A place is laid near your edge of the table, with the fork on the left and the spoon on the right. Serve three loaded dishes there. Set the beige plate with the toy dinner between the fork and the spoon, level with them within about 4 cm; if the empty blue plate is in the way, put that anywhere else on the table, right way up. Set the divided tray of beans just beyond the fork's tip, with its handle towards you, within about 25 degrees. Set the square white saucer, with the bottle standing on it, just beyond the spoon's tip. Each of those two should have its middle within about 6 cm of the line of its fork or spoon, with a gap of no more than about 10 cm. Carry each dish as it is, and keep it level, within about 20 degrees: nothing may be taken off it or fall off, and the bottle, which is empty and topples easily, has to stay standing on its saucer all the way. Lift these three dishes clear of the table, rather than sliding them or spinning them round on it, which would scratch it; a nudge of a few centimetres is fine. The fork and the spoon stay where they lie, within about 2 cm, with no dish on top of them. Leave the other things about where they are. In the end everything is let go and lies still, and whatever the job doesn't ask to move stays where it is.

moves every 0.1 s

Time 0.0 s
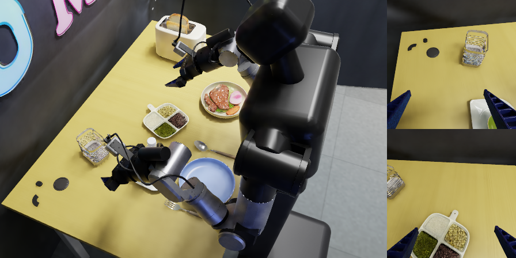C552 R477738500420556519525503597104e579735469 L436741400429558541550499587104e531736350

R508507487496495497460
R517514474491491493460
R528522462487487489460e518496522
R533527452484483487460e523494526
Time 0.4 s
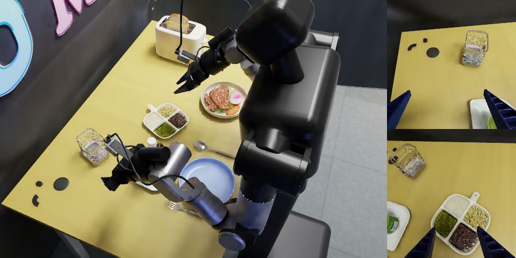C552 R485745486425566496509517598049e582735474 L436741400429558541550499587104e531736350

R538532450486484482465
R538532449487487480481
R536530446490490477495e495496514
R536530446493493473500e489492527
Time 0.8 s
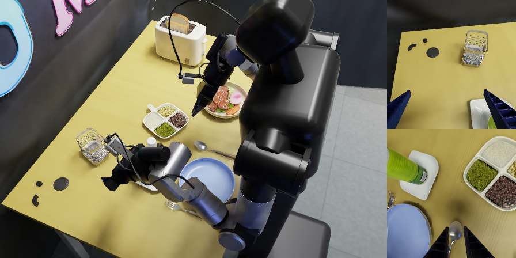C552 R501758464453583472503533594022e582733480 L436741400429558541550499587104e531736350

R536529448498493471500
R535528450501495470500
R528528459503496476500e463483525
R522529468503496481500e470492504
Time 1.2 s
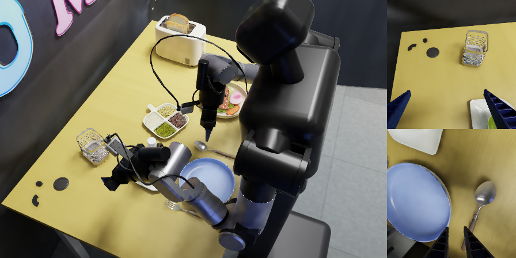C552 R514770444489595470510531595022e571727492 L436741400429558541550499587104e531736350

R512532477501498489500
R504534483500499495500
R503522492e499499502
R503507497e497496506
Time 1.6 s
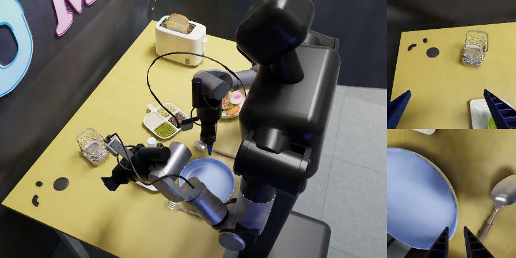C552 R516780438496595470512530595022e568727490 L436741400429558541550499587104e531736350

hold
hold
hold
R501507498
R502513496
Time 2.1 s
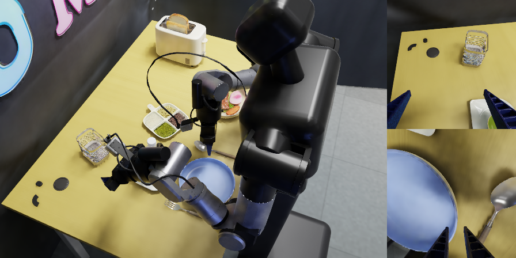C552 R516781438496596471511530595022e568727491 L436741400429558541550499587104e531736350

R503521493e500497505
R502525491e498497505
R502519496
R501512498
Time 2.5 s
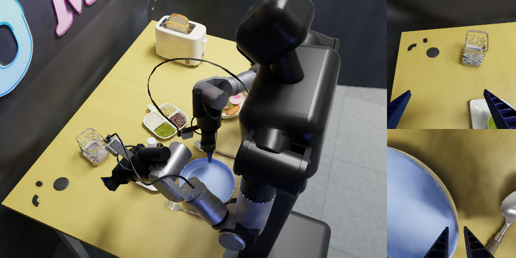C552 R517789436496596471511530595022e568726492 L436741400429558541550499587104e531736350

R500506498500500500478
R501503498500500500478
R501501499500500500491e498498502
Re498498503
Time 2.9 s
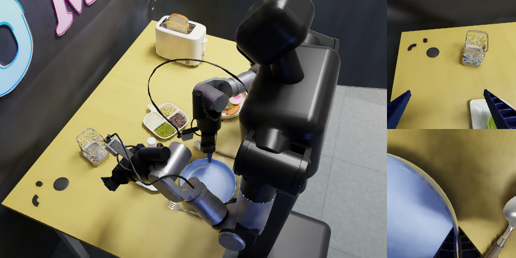C552 R517790435496596471512530595005e568726492 L436741400429558541550499587104e531736350

hold
hold
R501490500
R501481500
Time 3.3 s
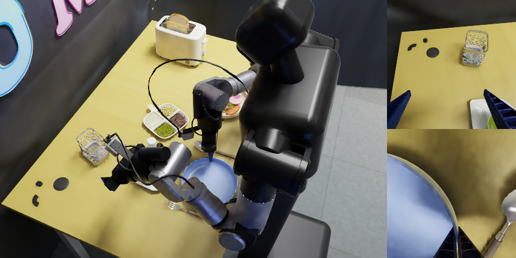C552 R518788435497596471512529595005e567725493 L436741400429558541550499587104e531736350

R497470499
R497465500e483486514
R496468499e481482517
R497474500
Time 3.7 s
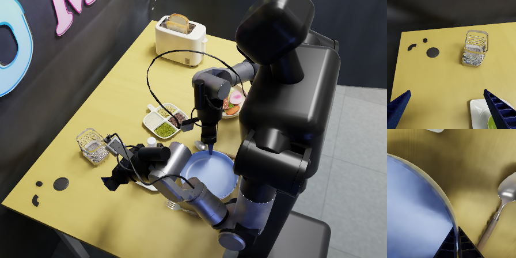C552 R517776435497596471512529595005e562721497 L436741400429558541550499587104e531736350

R499486499
R498494500e495495504
Re497496504
hold
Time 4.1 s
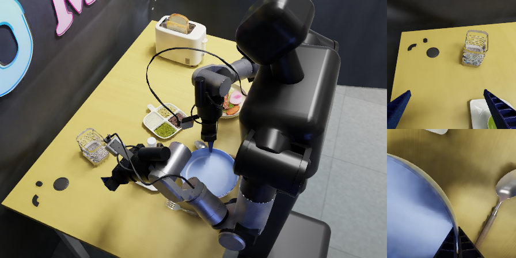C552 R517773436496596471512529595005e561720498 L436741400429558541550499587104e531736350

R500499498
R500499498
hold
hold
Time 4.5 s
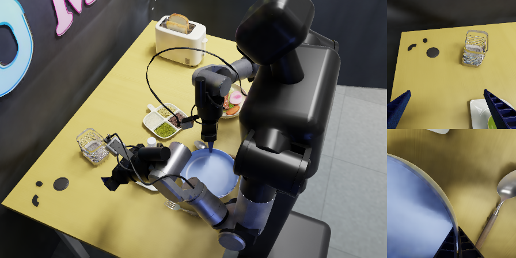C552 R517773435496596471512529595005e561719499 L436741400429558541550499587104e531736350

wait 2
R502500510500504500496
R504500519500508500496
R508501536500516499496e529485528
R510500547500522500496e542480533
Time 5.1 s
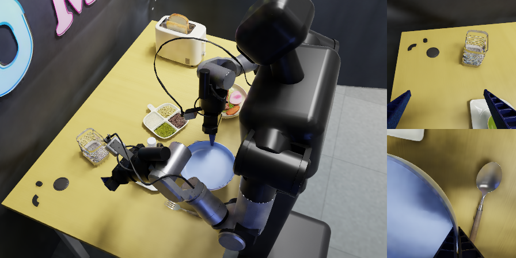C552 R519773446491596472528529591005e570715506 L436741400429558541550499587104e531736350

R511501557501525500496
R513500555500526500496
R511500556500527500496
R510500554500528500496
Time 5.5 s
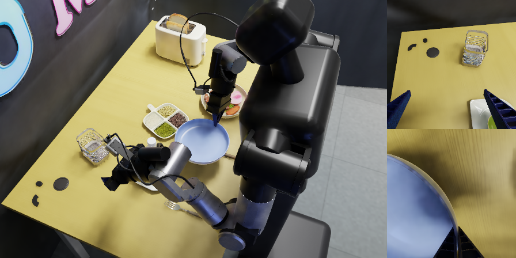C552 R523773469481596477560530574005e590707515 L436741400429558541550499587104e531736350

R507501553500528500496
R506501551500527499496
R499502549500528499496e522497495
R493501546500528500496e514504493
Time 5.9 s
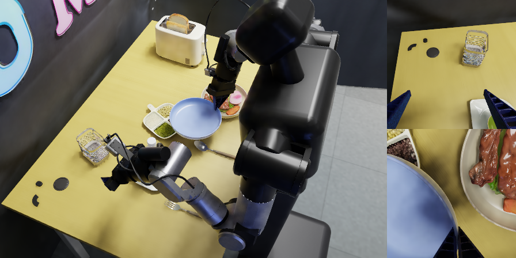C552 R523773489474596486585530544004e602702515 L436741400429558541550499587104e531736350

R485501542500528500496
R479501541501528500496
R471500538501527500496
R466500536500527500496
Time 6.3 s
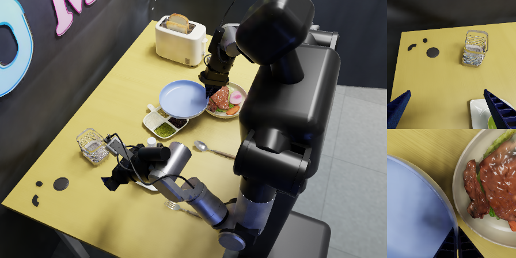C552 R513773506471596498595529506004e597706514 L436741400429558541550499587104e531736350

R460500534500527500496
R458501533500527500496
R454500533500527500496e453515492
R454500534500527500496e448512490
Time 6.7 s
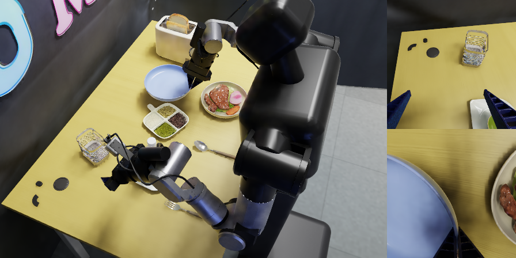C552 R495773520473596510590529467004e580711512 L436741400429558541550499587104e531736350

R457502529500524501496
R463506526500520500496
R473520518499514499496
R481530513500510500496
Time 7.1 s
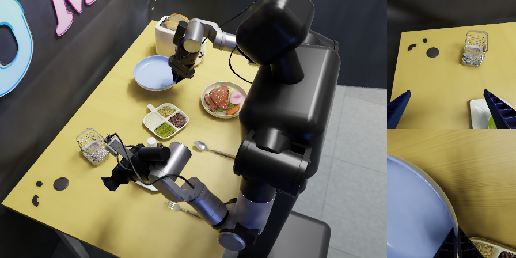C552 R481778530475595517578530445004e564712508 L436741400429558541550499587104e531736350

R493536506500505499496
R498535502
R501524501
R502514500
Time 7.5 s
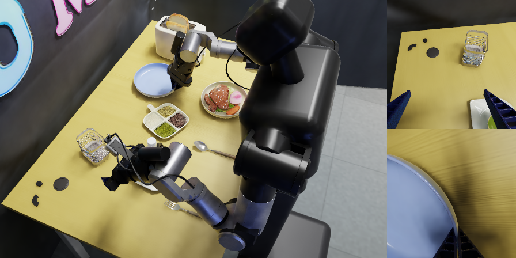C552 R479789531476595518577530443004e561714505 L436741400429558541550499587104e531736350

R501506501
R501503500
hold
hold
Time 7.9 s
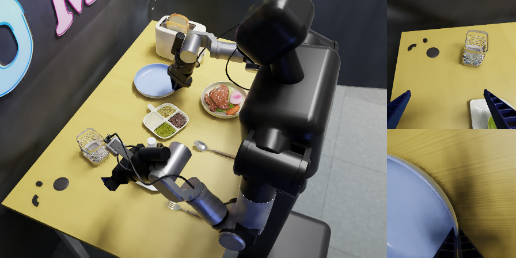C552 R479790531476595518577530443004e561715504 L436741400429558541550499587104e531736350

R500501500500501500518
R500501500500501500518
R502494498499500499513
R504486497
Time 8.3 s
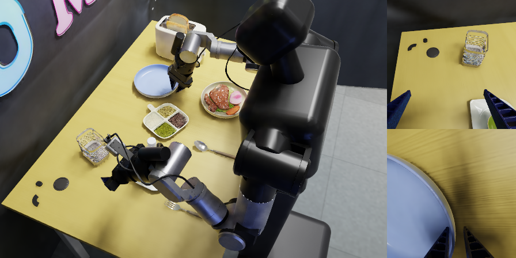C552 R480789530477596517577529443021e561714505 L436741400429558541550499587104e531736350

R505475497
R508470495
R510475484501501502491
R511481474502501503491
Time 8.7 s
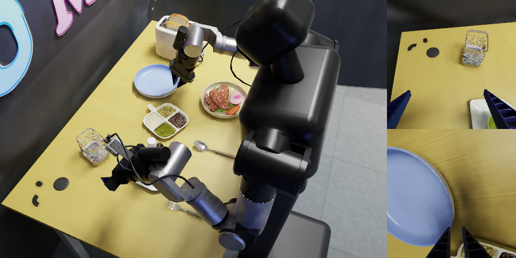C552 R483778525476595518576530442016e566715506 L436741400429558541550499587104e531736350

R516490455503501503495
R517494442504501504500
R519498429503500504500
R520496429503501504500e517525470
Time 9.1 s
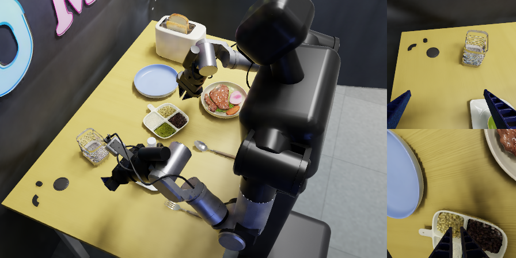C552 R490775502471592525572538442013e575722499 L436741400429558541550499587104e531736350

R519496430503501504500e513523467
R518497432502501505500
R513503448501500504500
R508510463501500502500
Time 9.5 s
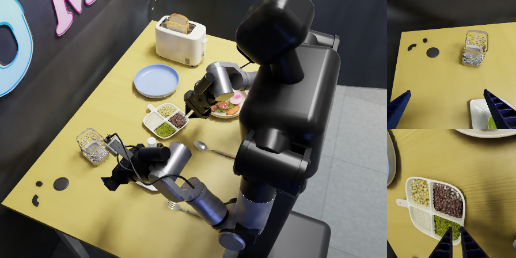C552 R495775479466589529568545442013e579730488 L436741400429558541550499587104e531736350

R500519485
R495528496
R498519504
R502507501
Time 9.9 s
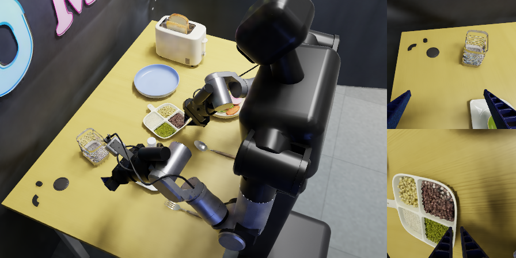C552 R494782477465589530568546442013e579731485 L436741400429558541550499587104e531736350

hold
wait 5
R498506502
R496511505
R495517507
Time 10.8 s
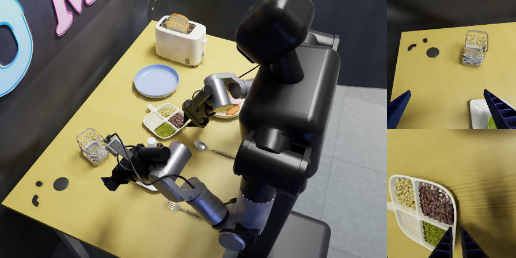C552 R493786478465589529567546442013e579731485 L436741400429558541550499587104e531736350

R493521508
R495516507
R496509504
R497503502500500500487
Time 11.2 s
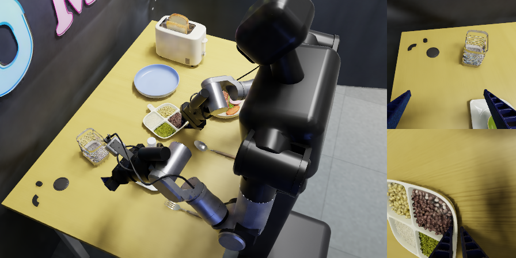C552 R491791480465589530567546442008e579731485 L436741400429558541550499587104e531736350

R500502501500500500487
R503503500
R502502500
R503502500
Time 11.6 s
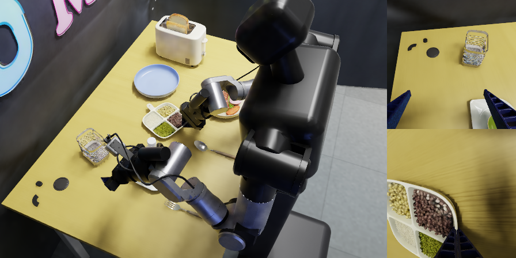C552 R490791480465589530567546442003e579731485 L436741400429558541550499587104e531736350

R503502500
R502490500
R502477500
R497467502
R493463502e491500498
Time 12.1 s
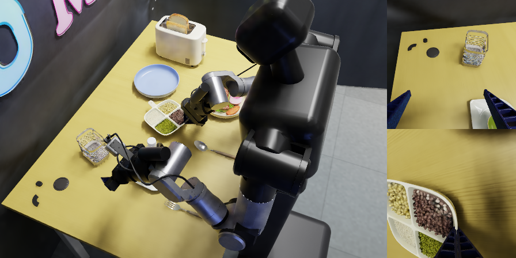C552 R493783480467590529568544442003e578730486 L436741400429558541550499587104e531736350

R494477502e494501496
R494489500
R496495501
R496495501
R496496501
R496496501
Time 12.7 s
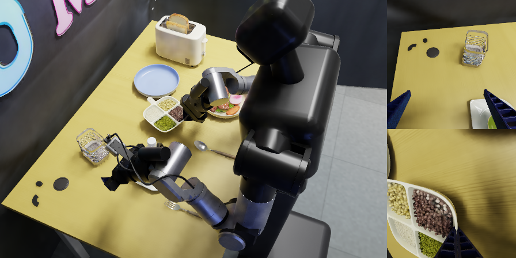C552 R492780480466589530568545442003e577731485 L436741400429558541550499587104e531736350

R497496500
R498497500
R499499500
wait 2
R506500499500496500498
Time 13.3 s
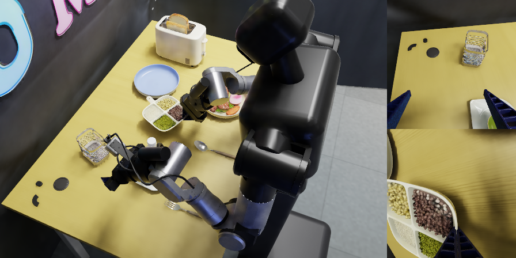C552 R491779480465589529568546443003e578730486 L436741400429558541550499587104e531736350

R512500498500492500498
R526502496500485499498
R534501493500479499498
R538502493500477499498
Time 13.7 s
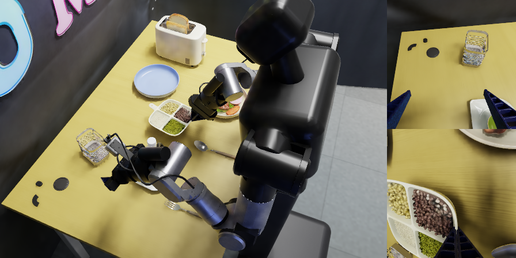C552 R501779478459589520580546461003e590726494 L436741400429558541550499587104e531736350

R538501493500476500498
R537501494500476499498
R535501493500476499498e537468521
R529500492500476500498e529469518
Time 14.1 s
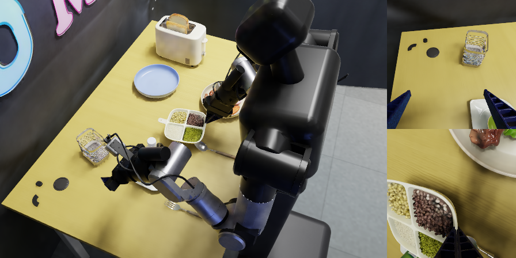C552 R515779474454589503589546494003e605714504 L436741400429558541550499587104e531736350

R527501490500476499498
R520501487500476499498
R515501483500476499498
R508501479500476500498
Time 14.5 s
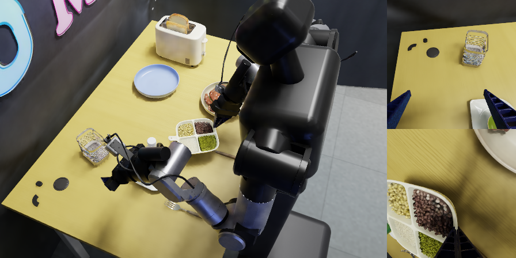C552 R522779468456589487585546526003e607704512 L436741400429558541550499587104e531736350

R503502477500475500498
R497502474500475499498
R493501472500476499498e469512503
R490500468500476500498e466517498
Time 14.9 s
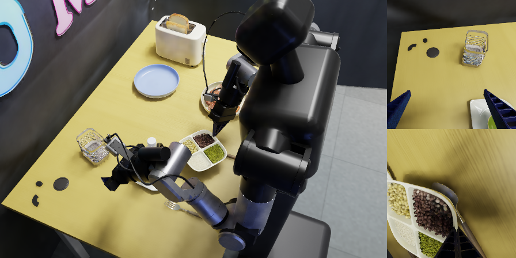C552 R520779456464589472569546556003e596705515 L436741400429558541550499587104e531736350

R490501466500476500498
R490501467500477499498
R490502469500479499498
R492509477500485499498
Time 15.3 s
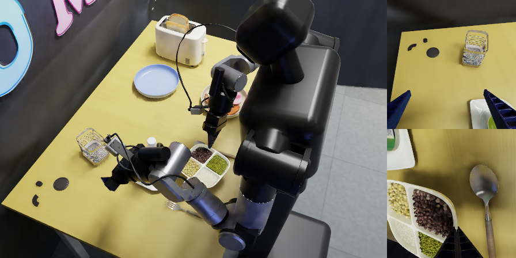C552 R515779443475589462547546575003e581711512 L436741400429558541550499587104e531736350

R496517483500490499498
R500525491500494499498
R501529496
R502523500
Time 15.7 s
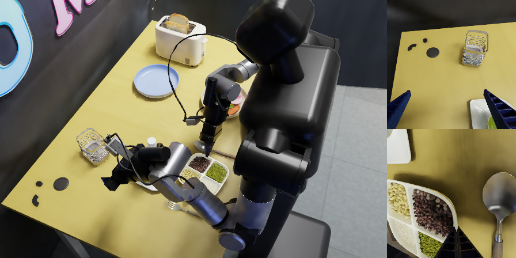C552 R514788439478589460541546579003e577714509 L436741400429558541550499587104e531736350

R504514499e504508493
R502506499e503506495
R503503500
R502502501
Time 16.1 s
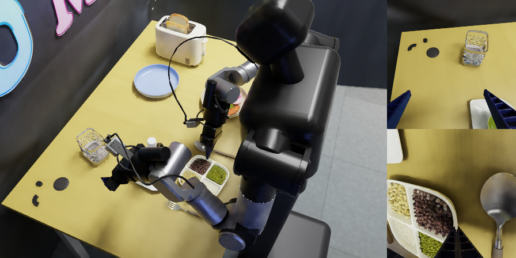C552 R514790439478589460541546579003e578716507 L436741400429558541550499587104e531736350

R503502500
R502501500
R502501500
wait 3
R501501500500500499514
R501500500500500500511
R501493503500499500507
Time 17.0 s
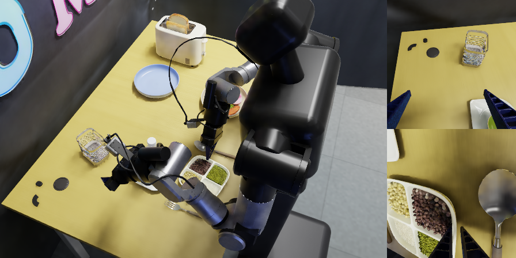C552 R515790439479589460542546579013e578716508 L436741400429558541550499587104e531736350

R502487505
R502479511
R503474512
R495476513499501503500
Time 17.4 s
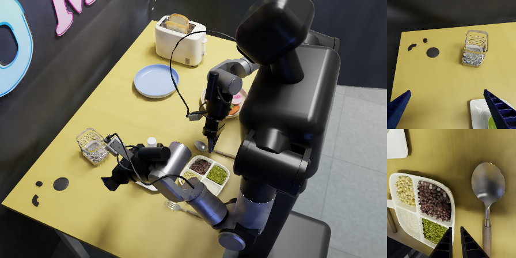C552 R517782443479589459542546578013e580712512 L436741400429558541550499587104e531736350

R488479512497501505500
R471488514492503510500
R456495514488504513500
R445501520487506515500
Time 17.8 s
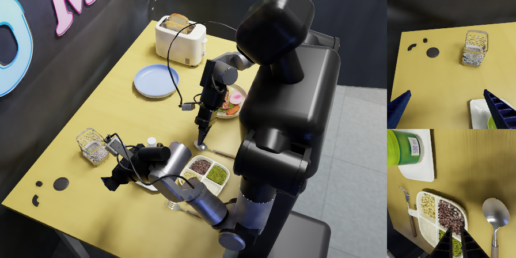C552 R503777447464578448535563570013e582710513 L436741400429558541550499587104e531736350

R438500521485507517500e499518485
R447505515487507513500e493524479
R456509508490506509500
R467513495495503505500
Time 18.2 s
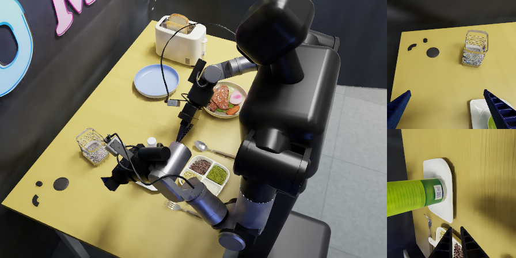C552 R483780450448560439527579555013e579717506 L436741400429558541550499587104e531736350

R472516488498502502500
R486510489
R495503498
R498499501
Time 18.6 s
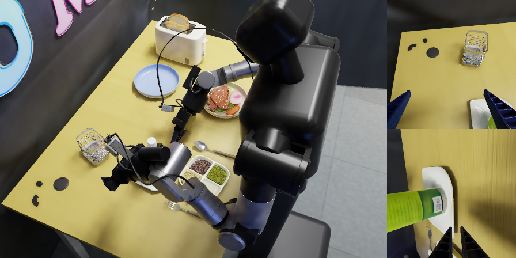C552 R478784447447559439527580554013e574720502 L436741400429558541550499587104e531736350

R498498500
R498498500
R498498500
R498499500
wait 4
R497503497
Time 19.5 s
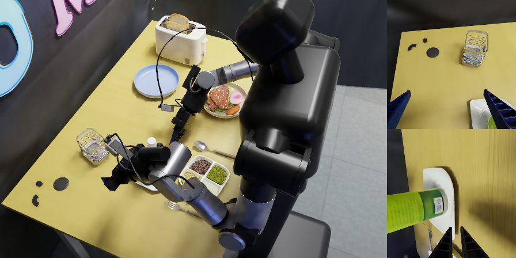C552 R477783447447559439526580554013e573721502 L436741400429558541550499587104e531736350

R494507493
R491512487501501500500
R488516484
R488515483
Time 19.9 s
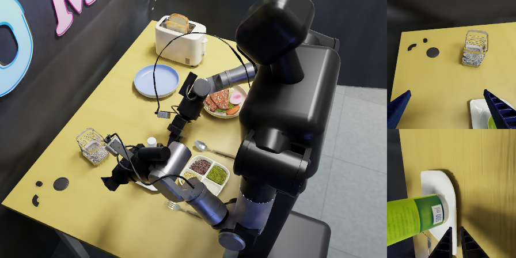C552 R473788441446559440527580554013e569723497 L436741400429558541550499587104e531736350

R488514486
R492510491
R495506494
R498504498500501500487
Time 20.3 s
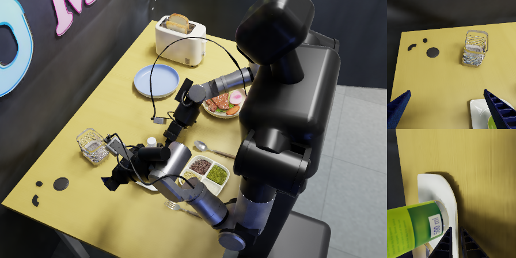C552 R470791438446559440527580554008e565724494 L436741400429558541550499587104e531736350

R500502499500500500487
R502502500
R502502500
R502502500
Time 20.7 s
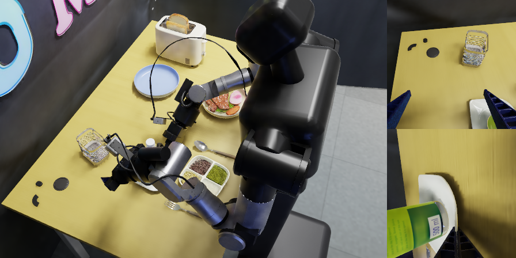C552 R469791438446558440527580554003e565725493 L436741400429558541550499587104e531736350

R502499500497500501497
R502497500495500502497
R500496501494501502498
R498492500493501503498
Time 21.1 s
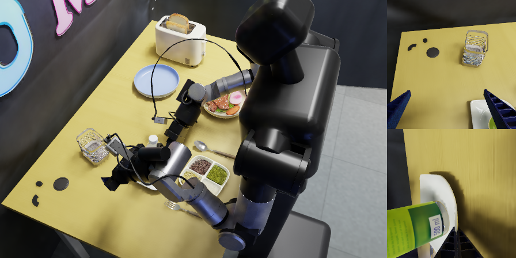C552 R470790438444553436524584549003e566725492 L436741400429558541550499587104e531736350

R499488500496501502498
R499485501
R498482500
R499482500
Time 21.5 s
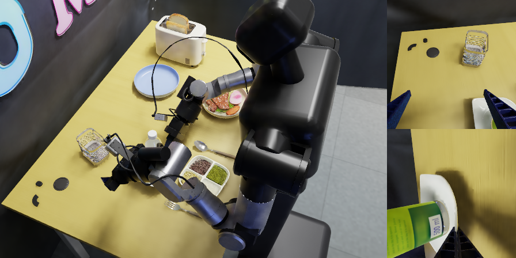C552 R470785438444551435524585546003e568725494 L436741400429558541550499587104e531736350

R499488500
R499495499e501502498
R499498500e501503496
R498497499
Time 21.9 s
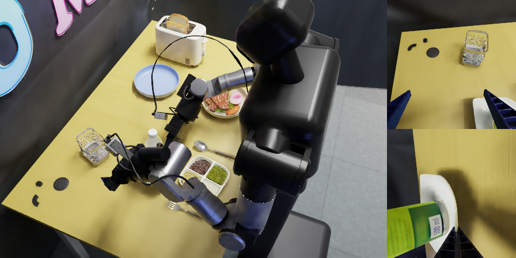C552 R470783438444551435523585547003e569725494 L436741400429558541550499587104e531736350

R498497500
R499498499
R499498499
hold
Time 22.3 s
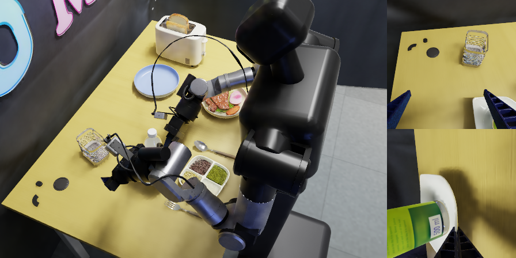C552 R470783438443551435523585547003e569725494 L436741400429558541550499587104e531736350

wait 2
R502499505499503500498
R505500510499505500498
R510502519501509500498
R512500524501512500498
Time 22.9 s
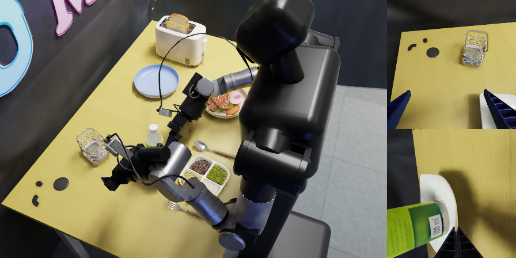C552 R472783443437551441528586543003e576725495 L436741400429558541550499587104e531736350

R516499529500515500498
R517500533500518500498
R519501534500519500498
R520499534500519501498
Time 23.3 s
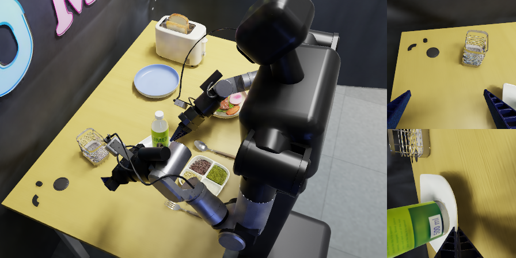C552 R479783457424550460539586534003e593725495 L436741400429558541550499587104e531736350

R519499534501519501498e542502481
R518500534501519500498e538504472
R514498529499518500498
R512498526500515500498
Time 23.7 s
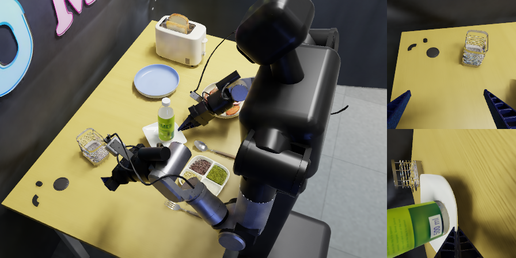C552 R486783470416551482546585523003e607726486 L436741400429558541550499587104e531736350

R509501519500511500498
R507505515500509500498
R504511510500506501498
R503518507500504501498
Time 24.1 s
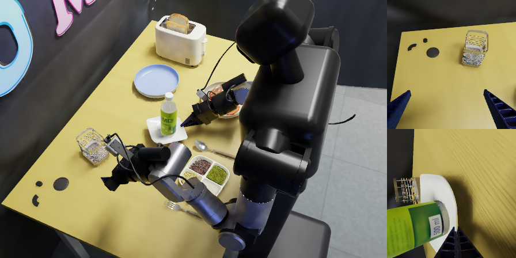C552 R488786476414550491548586517003e611727479 L436741400429558541550499587104e531736350

R503518503501502497498
R501513501502500495498e494507487
R498506501502500495498
R499505502502500495498
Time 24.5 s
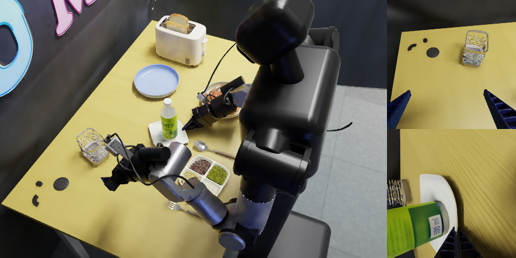C552 R489791476417556493554582519003e609729475 L436741400429558541550499587104e531736350

R498501501502500497498
R499502500502500497498
R500503500
R501503500
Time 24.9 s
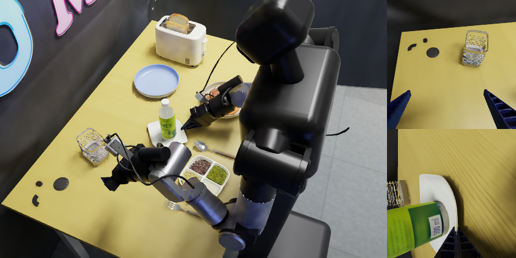C552 R488791476419558495556581520003e608730473 L436741400429558541550499587104e531736350

R502503500
R502503500
R502503500
R502503500
R502503500
R502503500
R502503500
R501502500
R501502500
hold
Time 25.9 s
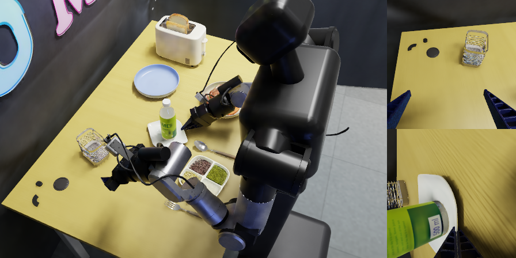C552 R488791476419558495556580520003e608730473 L436741400429558541550499587104e531736350

hold
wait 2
R500500499500500500517 L510507502498504494460
R499499499500500500517 L520515503496507488460
R505494500499500500512 L530522503494511481460e472491479
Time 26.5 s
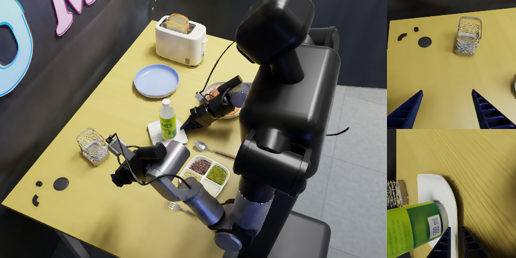C552 R489791476419559494557580520018e608729473 L443745401442568544556495582064e527735348

R512491501 L539528505492514476460e465487475
R520486502 L540530503491515475460
R523481502 L542531506492516474471
R531470498 L541531505492515475487e470485490
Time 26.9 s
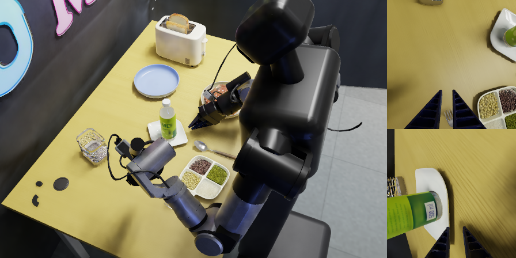C552 R499787476420560494558579520020e617725473 L461758404482588545569479569015e514730344

R538459493 L542531505491515475500e466479482
R532460490 L541531502490515475500
R524466490 L541530503491515475500
R510479495 L534529504493512479500e480489507
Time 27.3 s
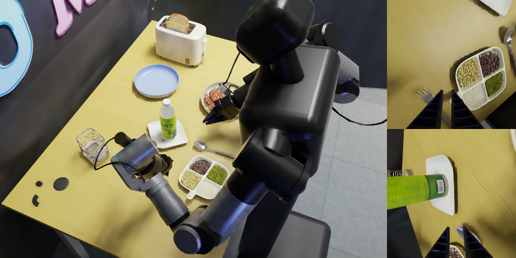C552 R512775472420560494558579519020e631715469 L479770406524591533572460557014e504724342

R501490499 L528528504494509484500e486492508
R497493501 L521531506497505492500
R496494501 L517533508498502497500
R496494501 L512520505
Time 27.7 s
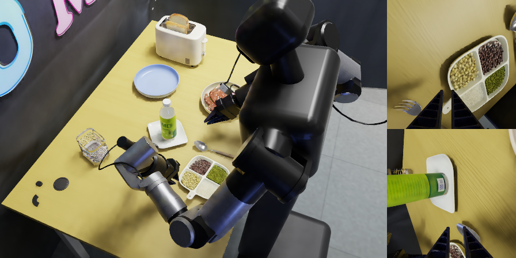C552 R513775472420560494558579520020e632715469 L487782409536589527571455554014e502724344

R496494501 L504506501e497497497
R496495501 Le495495495
R498497501
R498498500
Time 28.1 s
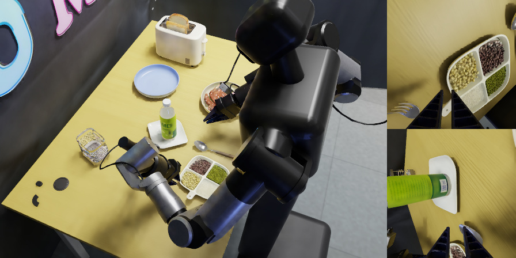C552 R512774472420559494557580520020e632715469 L487783409536589527571455554014e501723343

hold
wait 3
L503506501
L505512503
L508518504
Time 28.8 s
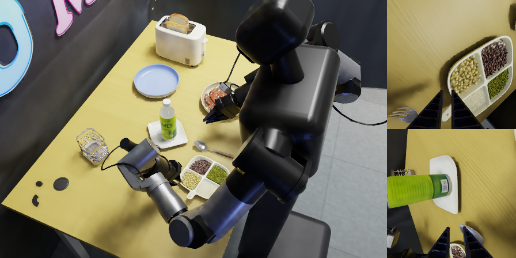C552 R512773472419559494557580519020e632715469 L488786410536589527571455554014e502724344

L509520506e498498497
L508516504e495495495
L504510500
L502504501500501500486
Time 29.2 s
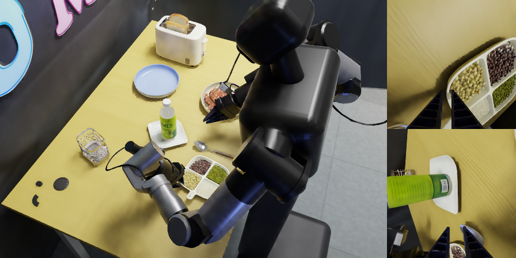C552 R512773472419559494557580519020e632715469 L491791411536589527571455554009e501723343

L501501501500500500486
hold
L500502499
L500502499
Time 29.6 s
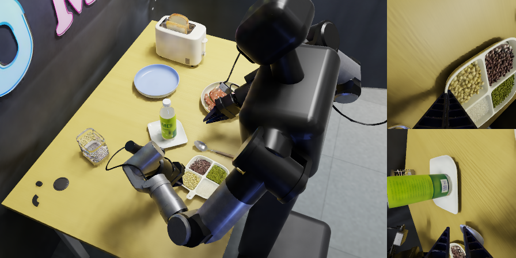C552 R512773472419559494557580519020e632715469 L491791412536589527571455554003e501723343

L500493499
L500484499
L500478501
L500477502e487487491
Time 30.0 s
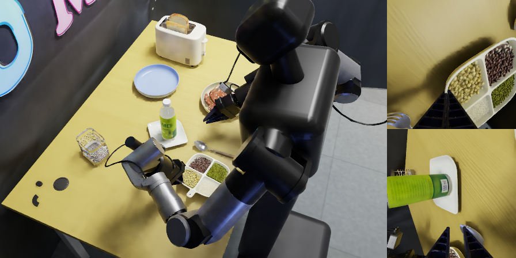C552 R512773472419559494557580519020e632715469 L491785411536589527571455555003e500722342

L500486501e488488492
L499495500
L501498501
L500498502
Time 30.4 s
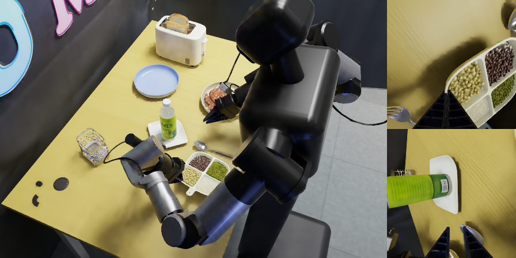C552 R512773472419559494557580519020e632715469 L491783411536589527571455554003e498719340

L501498502
L501498501
hold
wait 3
L495500496500496500497
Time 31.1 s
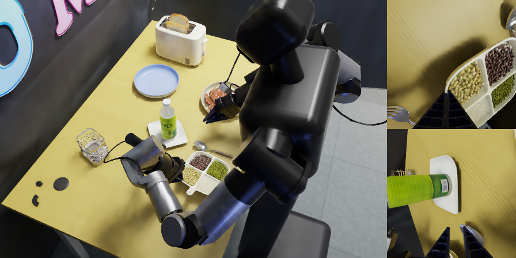C552 R512773472419559494557580519020e632715469 L491783411536589527571455555003e498719339

L490500492500491500497
L483501484500484500497
L479500480501478500497
L477501477501475500497e513494468
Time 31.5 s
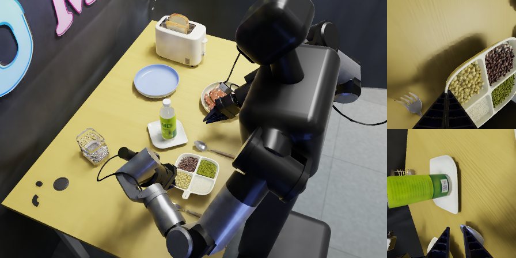C552 R512773472419559494557580519020e632715469 L483783405527589536554455571003e502719331

L478501478500474500497e514495471
L478501478500474500497
L480500480500474500497
L481501481500474500497
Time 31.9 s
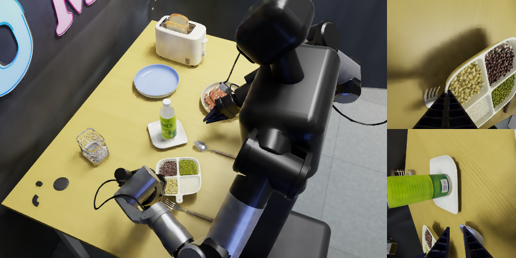C552 R512773472419559494557580519020e632715469 L474783396512589544522455586003e509718321

L482500484500474500497
L483500485500474500497
L483500487500474501497
L485500490500474501497
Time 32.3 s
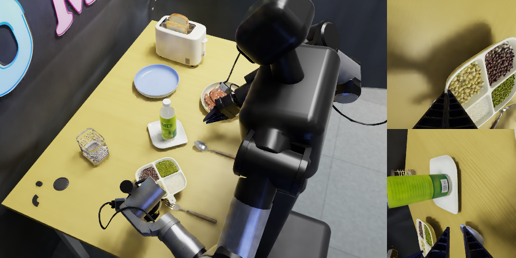C552 R512773472419559494557580519020e631715469 L466783390494590544487455589003e517719316

L486500493501475501497
L485500496501475500497e520513507
L485500497501474500497e518515512
L485499499501475501497
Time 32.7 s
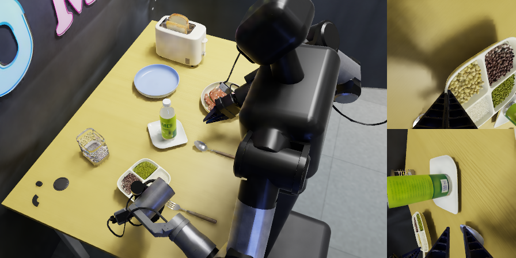C552 R512773472419559494557580519020e631715469 L460783388477589539454455577003e524724319

L486499500500476501497
L489501503500481500497
L491503504501486500497
L494513503501492500497
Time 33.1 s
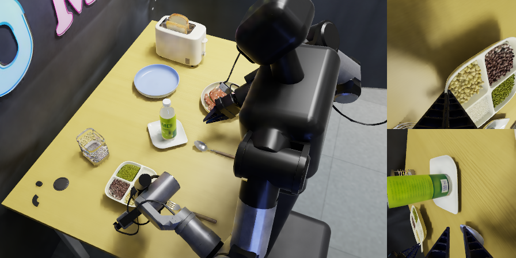C552 R512773472419559494557580519020e631715469 L455784388468589532436454562003e527728324

L497523501500496500497
L500520500
L501513500
L500506500
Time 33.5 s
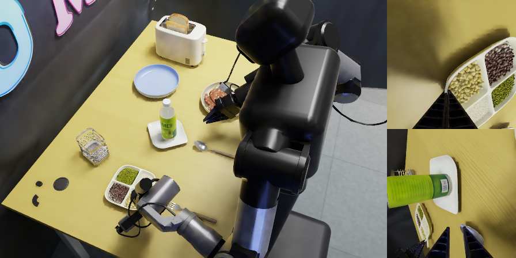C552 R512773472419559494557580519020e632715469 L455791388467589531434455560003e529729326

L500503500
hold
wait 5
R512499508498502496500 L500500500500500500514
R523499516495505492500 L500500500500500500510
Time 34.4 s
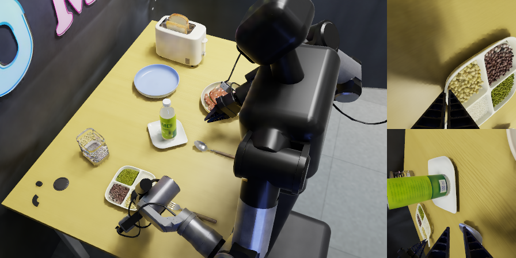C552 R515773474421562494560578516020e633713470 L455791388467589531435455560009e529729326

R539499528493507487500 L502494498500500500506
R549499534491509484500 L505489496
R553498538491510483500 L507482492
R554498538490509482500 L509479490
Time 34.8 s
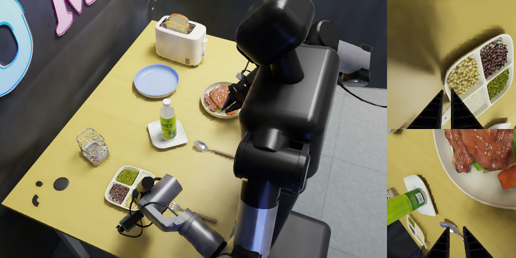C552 R534772487436577493577564496020e639701477 L457785387467589531435455561013e529728324

R555498539490509482500 L508469490500500500540
R556499541491510481500e507472518 L509461491500500500540
R552500537491510482500e503479514 L504460495500500501540
R545498534492509485500 L501465498500500501540
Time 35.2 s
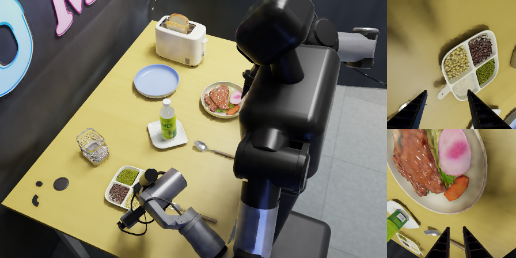C552 R555771501456589487588541477020e642691485 L460771384467589531435455560066e529725320

R533506525494507488500 L499480499500500501540
R521513517496505491500 L499494499499500500529
R506520506497502496500 L501500499499500499513
R496526500499501498500
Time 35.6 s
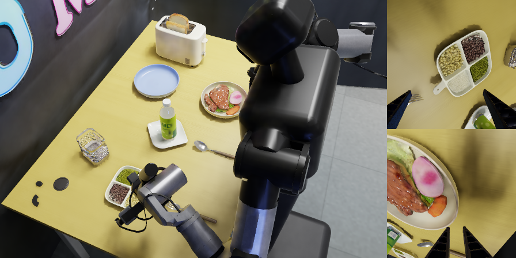C552 R561777507464592485591530470020e640689490 L459767385466589531435454561102e526725320

R496517498 L501501498
R499505499 L501501498
L501501498
hold
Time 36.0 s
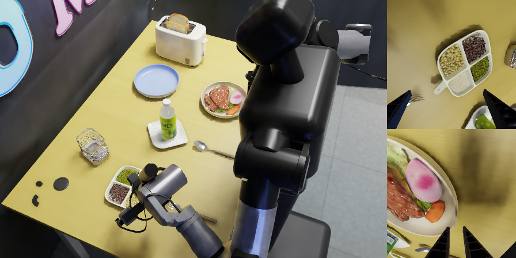C552 R561780506465592485591529470020e638692491 L459767384467589531435455561102e526725319

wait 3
R498506500
R497513500
R495519498
R493523496
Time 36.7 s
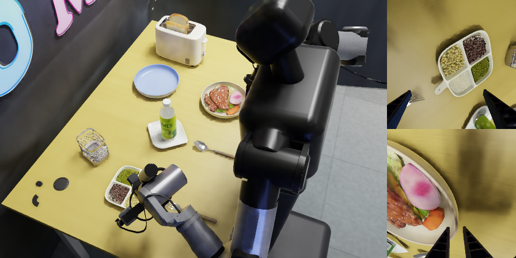C552 R559786506465592485591530470020e637695491 L459767384467589531435455561102e526725319

R494517496
R496511497
R498505500500500500480
R500502500500500500480
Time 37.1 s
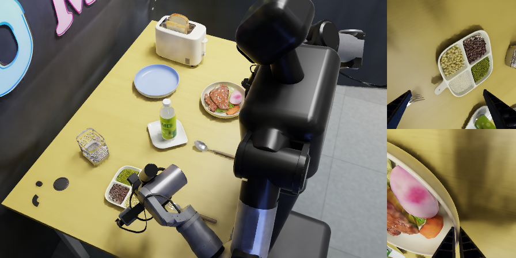C552 R557790505465592485591529470006e635698491 L459767384467589531435455561102e526725319

R501501500500500500493
hold
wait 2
R500488500
R500475500
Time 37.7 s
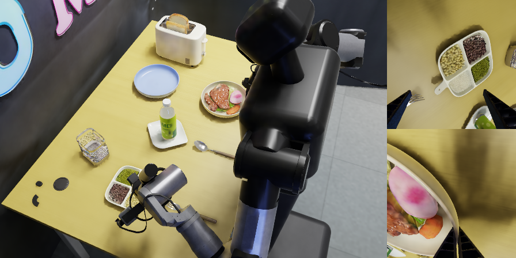C552 R558787505465592484590529469005e636697491 L459767384467589531435455561102e526725319

R499468501
R500468501
R500481500
R499494501e500502498
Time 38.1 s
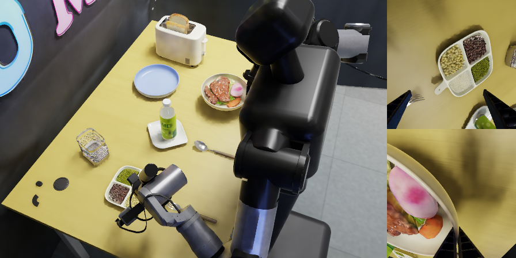C552 R558778505465592485591529469005e638692492 L459767384467589531435455561102e526725319

Re499504498
R498498501
R499498501
R499499501
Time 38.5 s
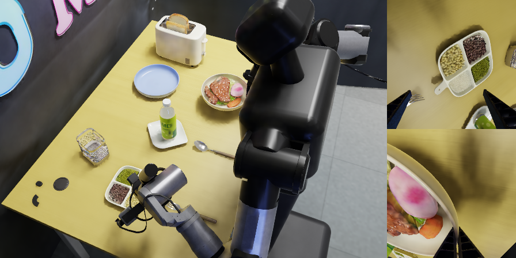C552 R558778505465592485591529469005e638692491 L459767384467589531435455561102e526725319

hold
hold
R498499491500496500496
R496499481500493500496
R492500464499486500496
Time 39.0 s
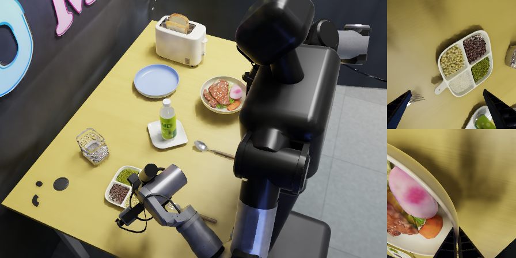C552 R557777500466592482593529476005e637693492 L459767384467589531435455561102e526725319

R488500452499481500496
R484500445500478500496
R483500442500478500496
R480499442499477500496e475527511
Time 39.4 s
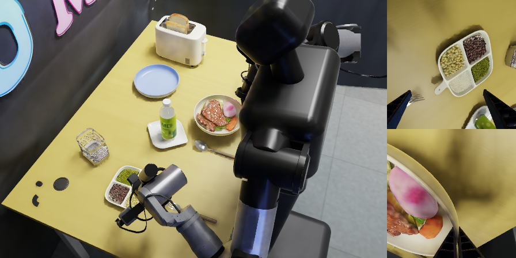C552 R551778478474593473596528506005e631698497 L459767384467589531435455561102e526725319

R479498442499477500496e467534510
R476498443499478501496
R477498443499478501496
R476498444499479501496
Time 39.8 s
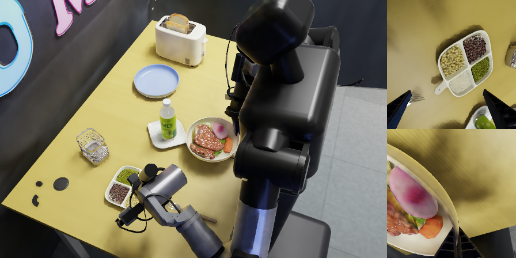C552 R542778456484593466589528535005e613713500 L459767384467589531435455561102e526725319

R475498444499479501496
R475500448499480501496
R476500452500481500496
R483509464500486500496
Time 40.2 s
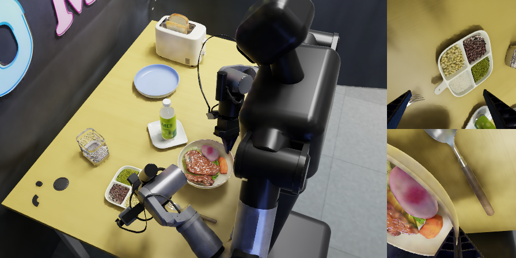C552 R532778435493592462576530558005e590725496 L459767384467589531435455561102e526725319

R487516474500490500496
R495525486501495499496
R497529492e496502497
R501523497e500500501
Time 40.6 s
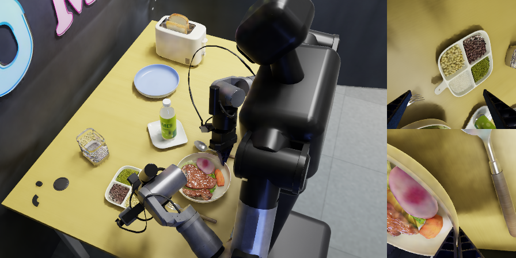C552 R530788429495592462572529563005e584727493 L459767384467589531435455561102e526725319

R502513500
R500505500
R501502500
hold
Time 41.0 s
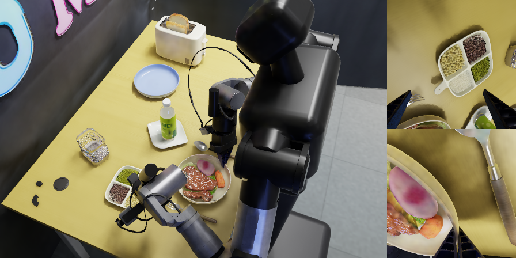C552 R530790430495593462572529563005e584727493 L459767384467589531435455561102e526725319

hold
R501501500500499500514
R500501500500499500514
R501494503500500499510
R501487506
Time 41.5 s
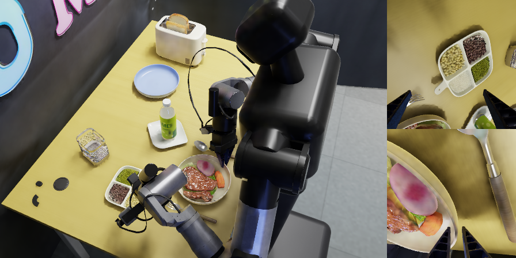C552 R530788430496592462572529563018e584727494 L459767384467589531435455561102e526725319

R500476511
R501469514
R505463527500500501540
R510460538500500501540
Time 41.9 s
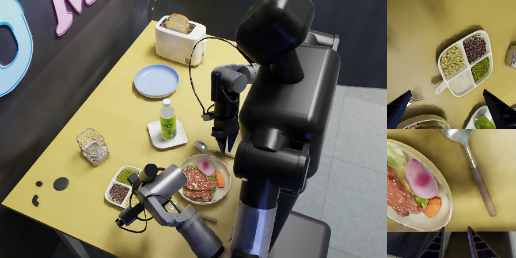C552 R532775438497592461572529563042e585722500 L459767384467589531435455561102e526725319

R512467538501500501540e514468536
R511474532501500501540e513467533
R505486518501500501539
R500496506501500501523
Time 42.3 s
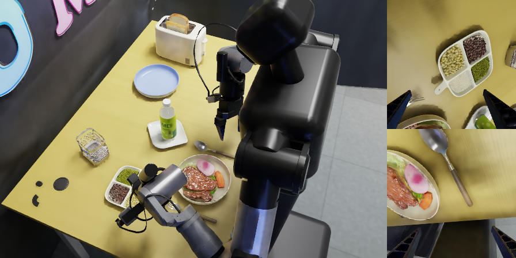C552 R536766449496592462572529563099e590712511 L459767384467589531435455561102e526725319

R501500500500500500507
hold
hold
hold
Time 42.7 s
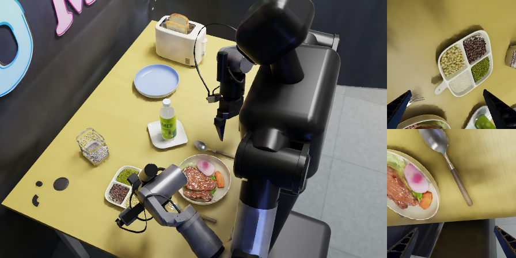C552 R536766449496592462572529563103e590712511 L459767384467589531435455561102e526725319

hold
hold
hold
hold
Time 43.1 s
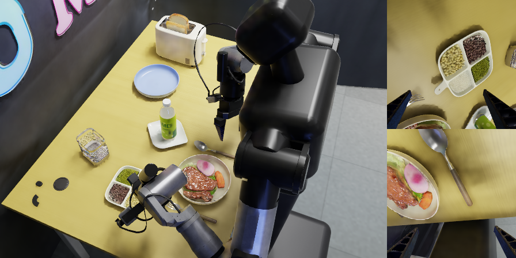C552 R536766449496592462572529563103e590712511 L459767384467589531435455561102e526725319

hold
hold
hold
hold
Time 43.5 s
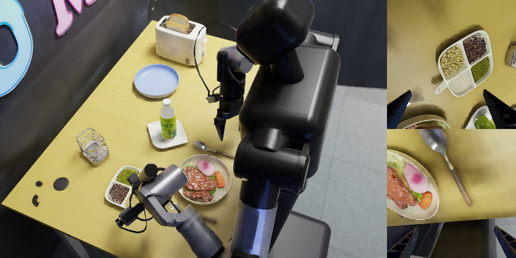C552 R536766449496592462572529563103e590712511 L459767384467589531435455561102e526725319

done
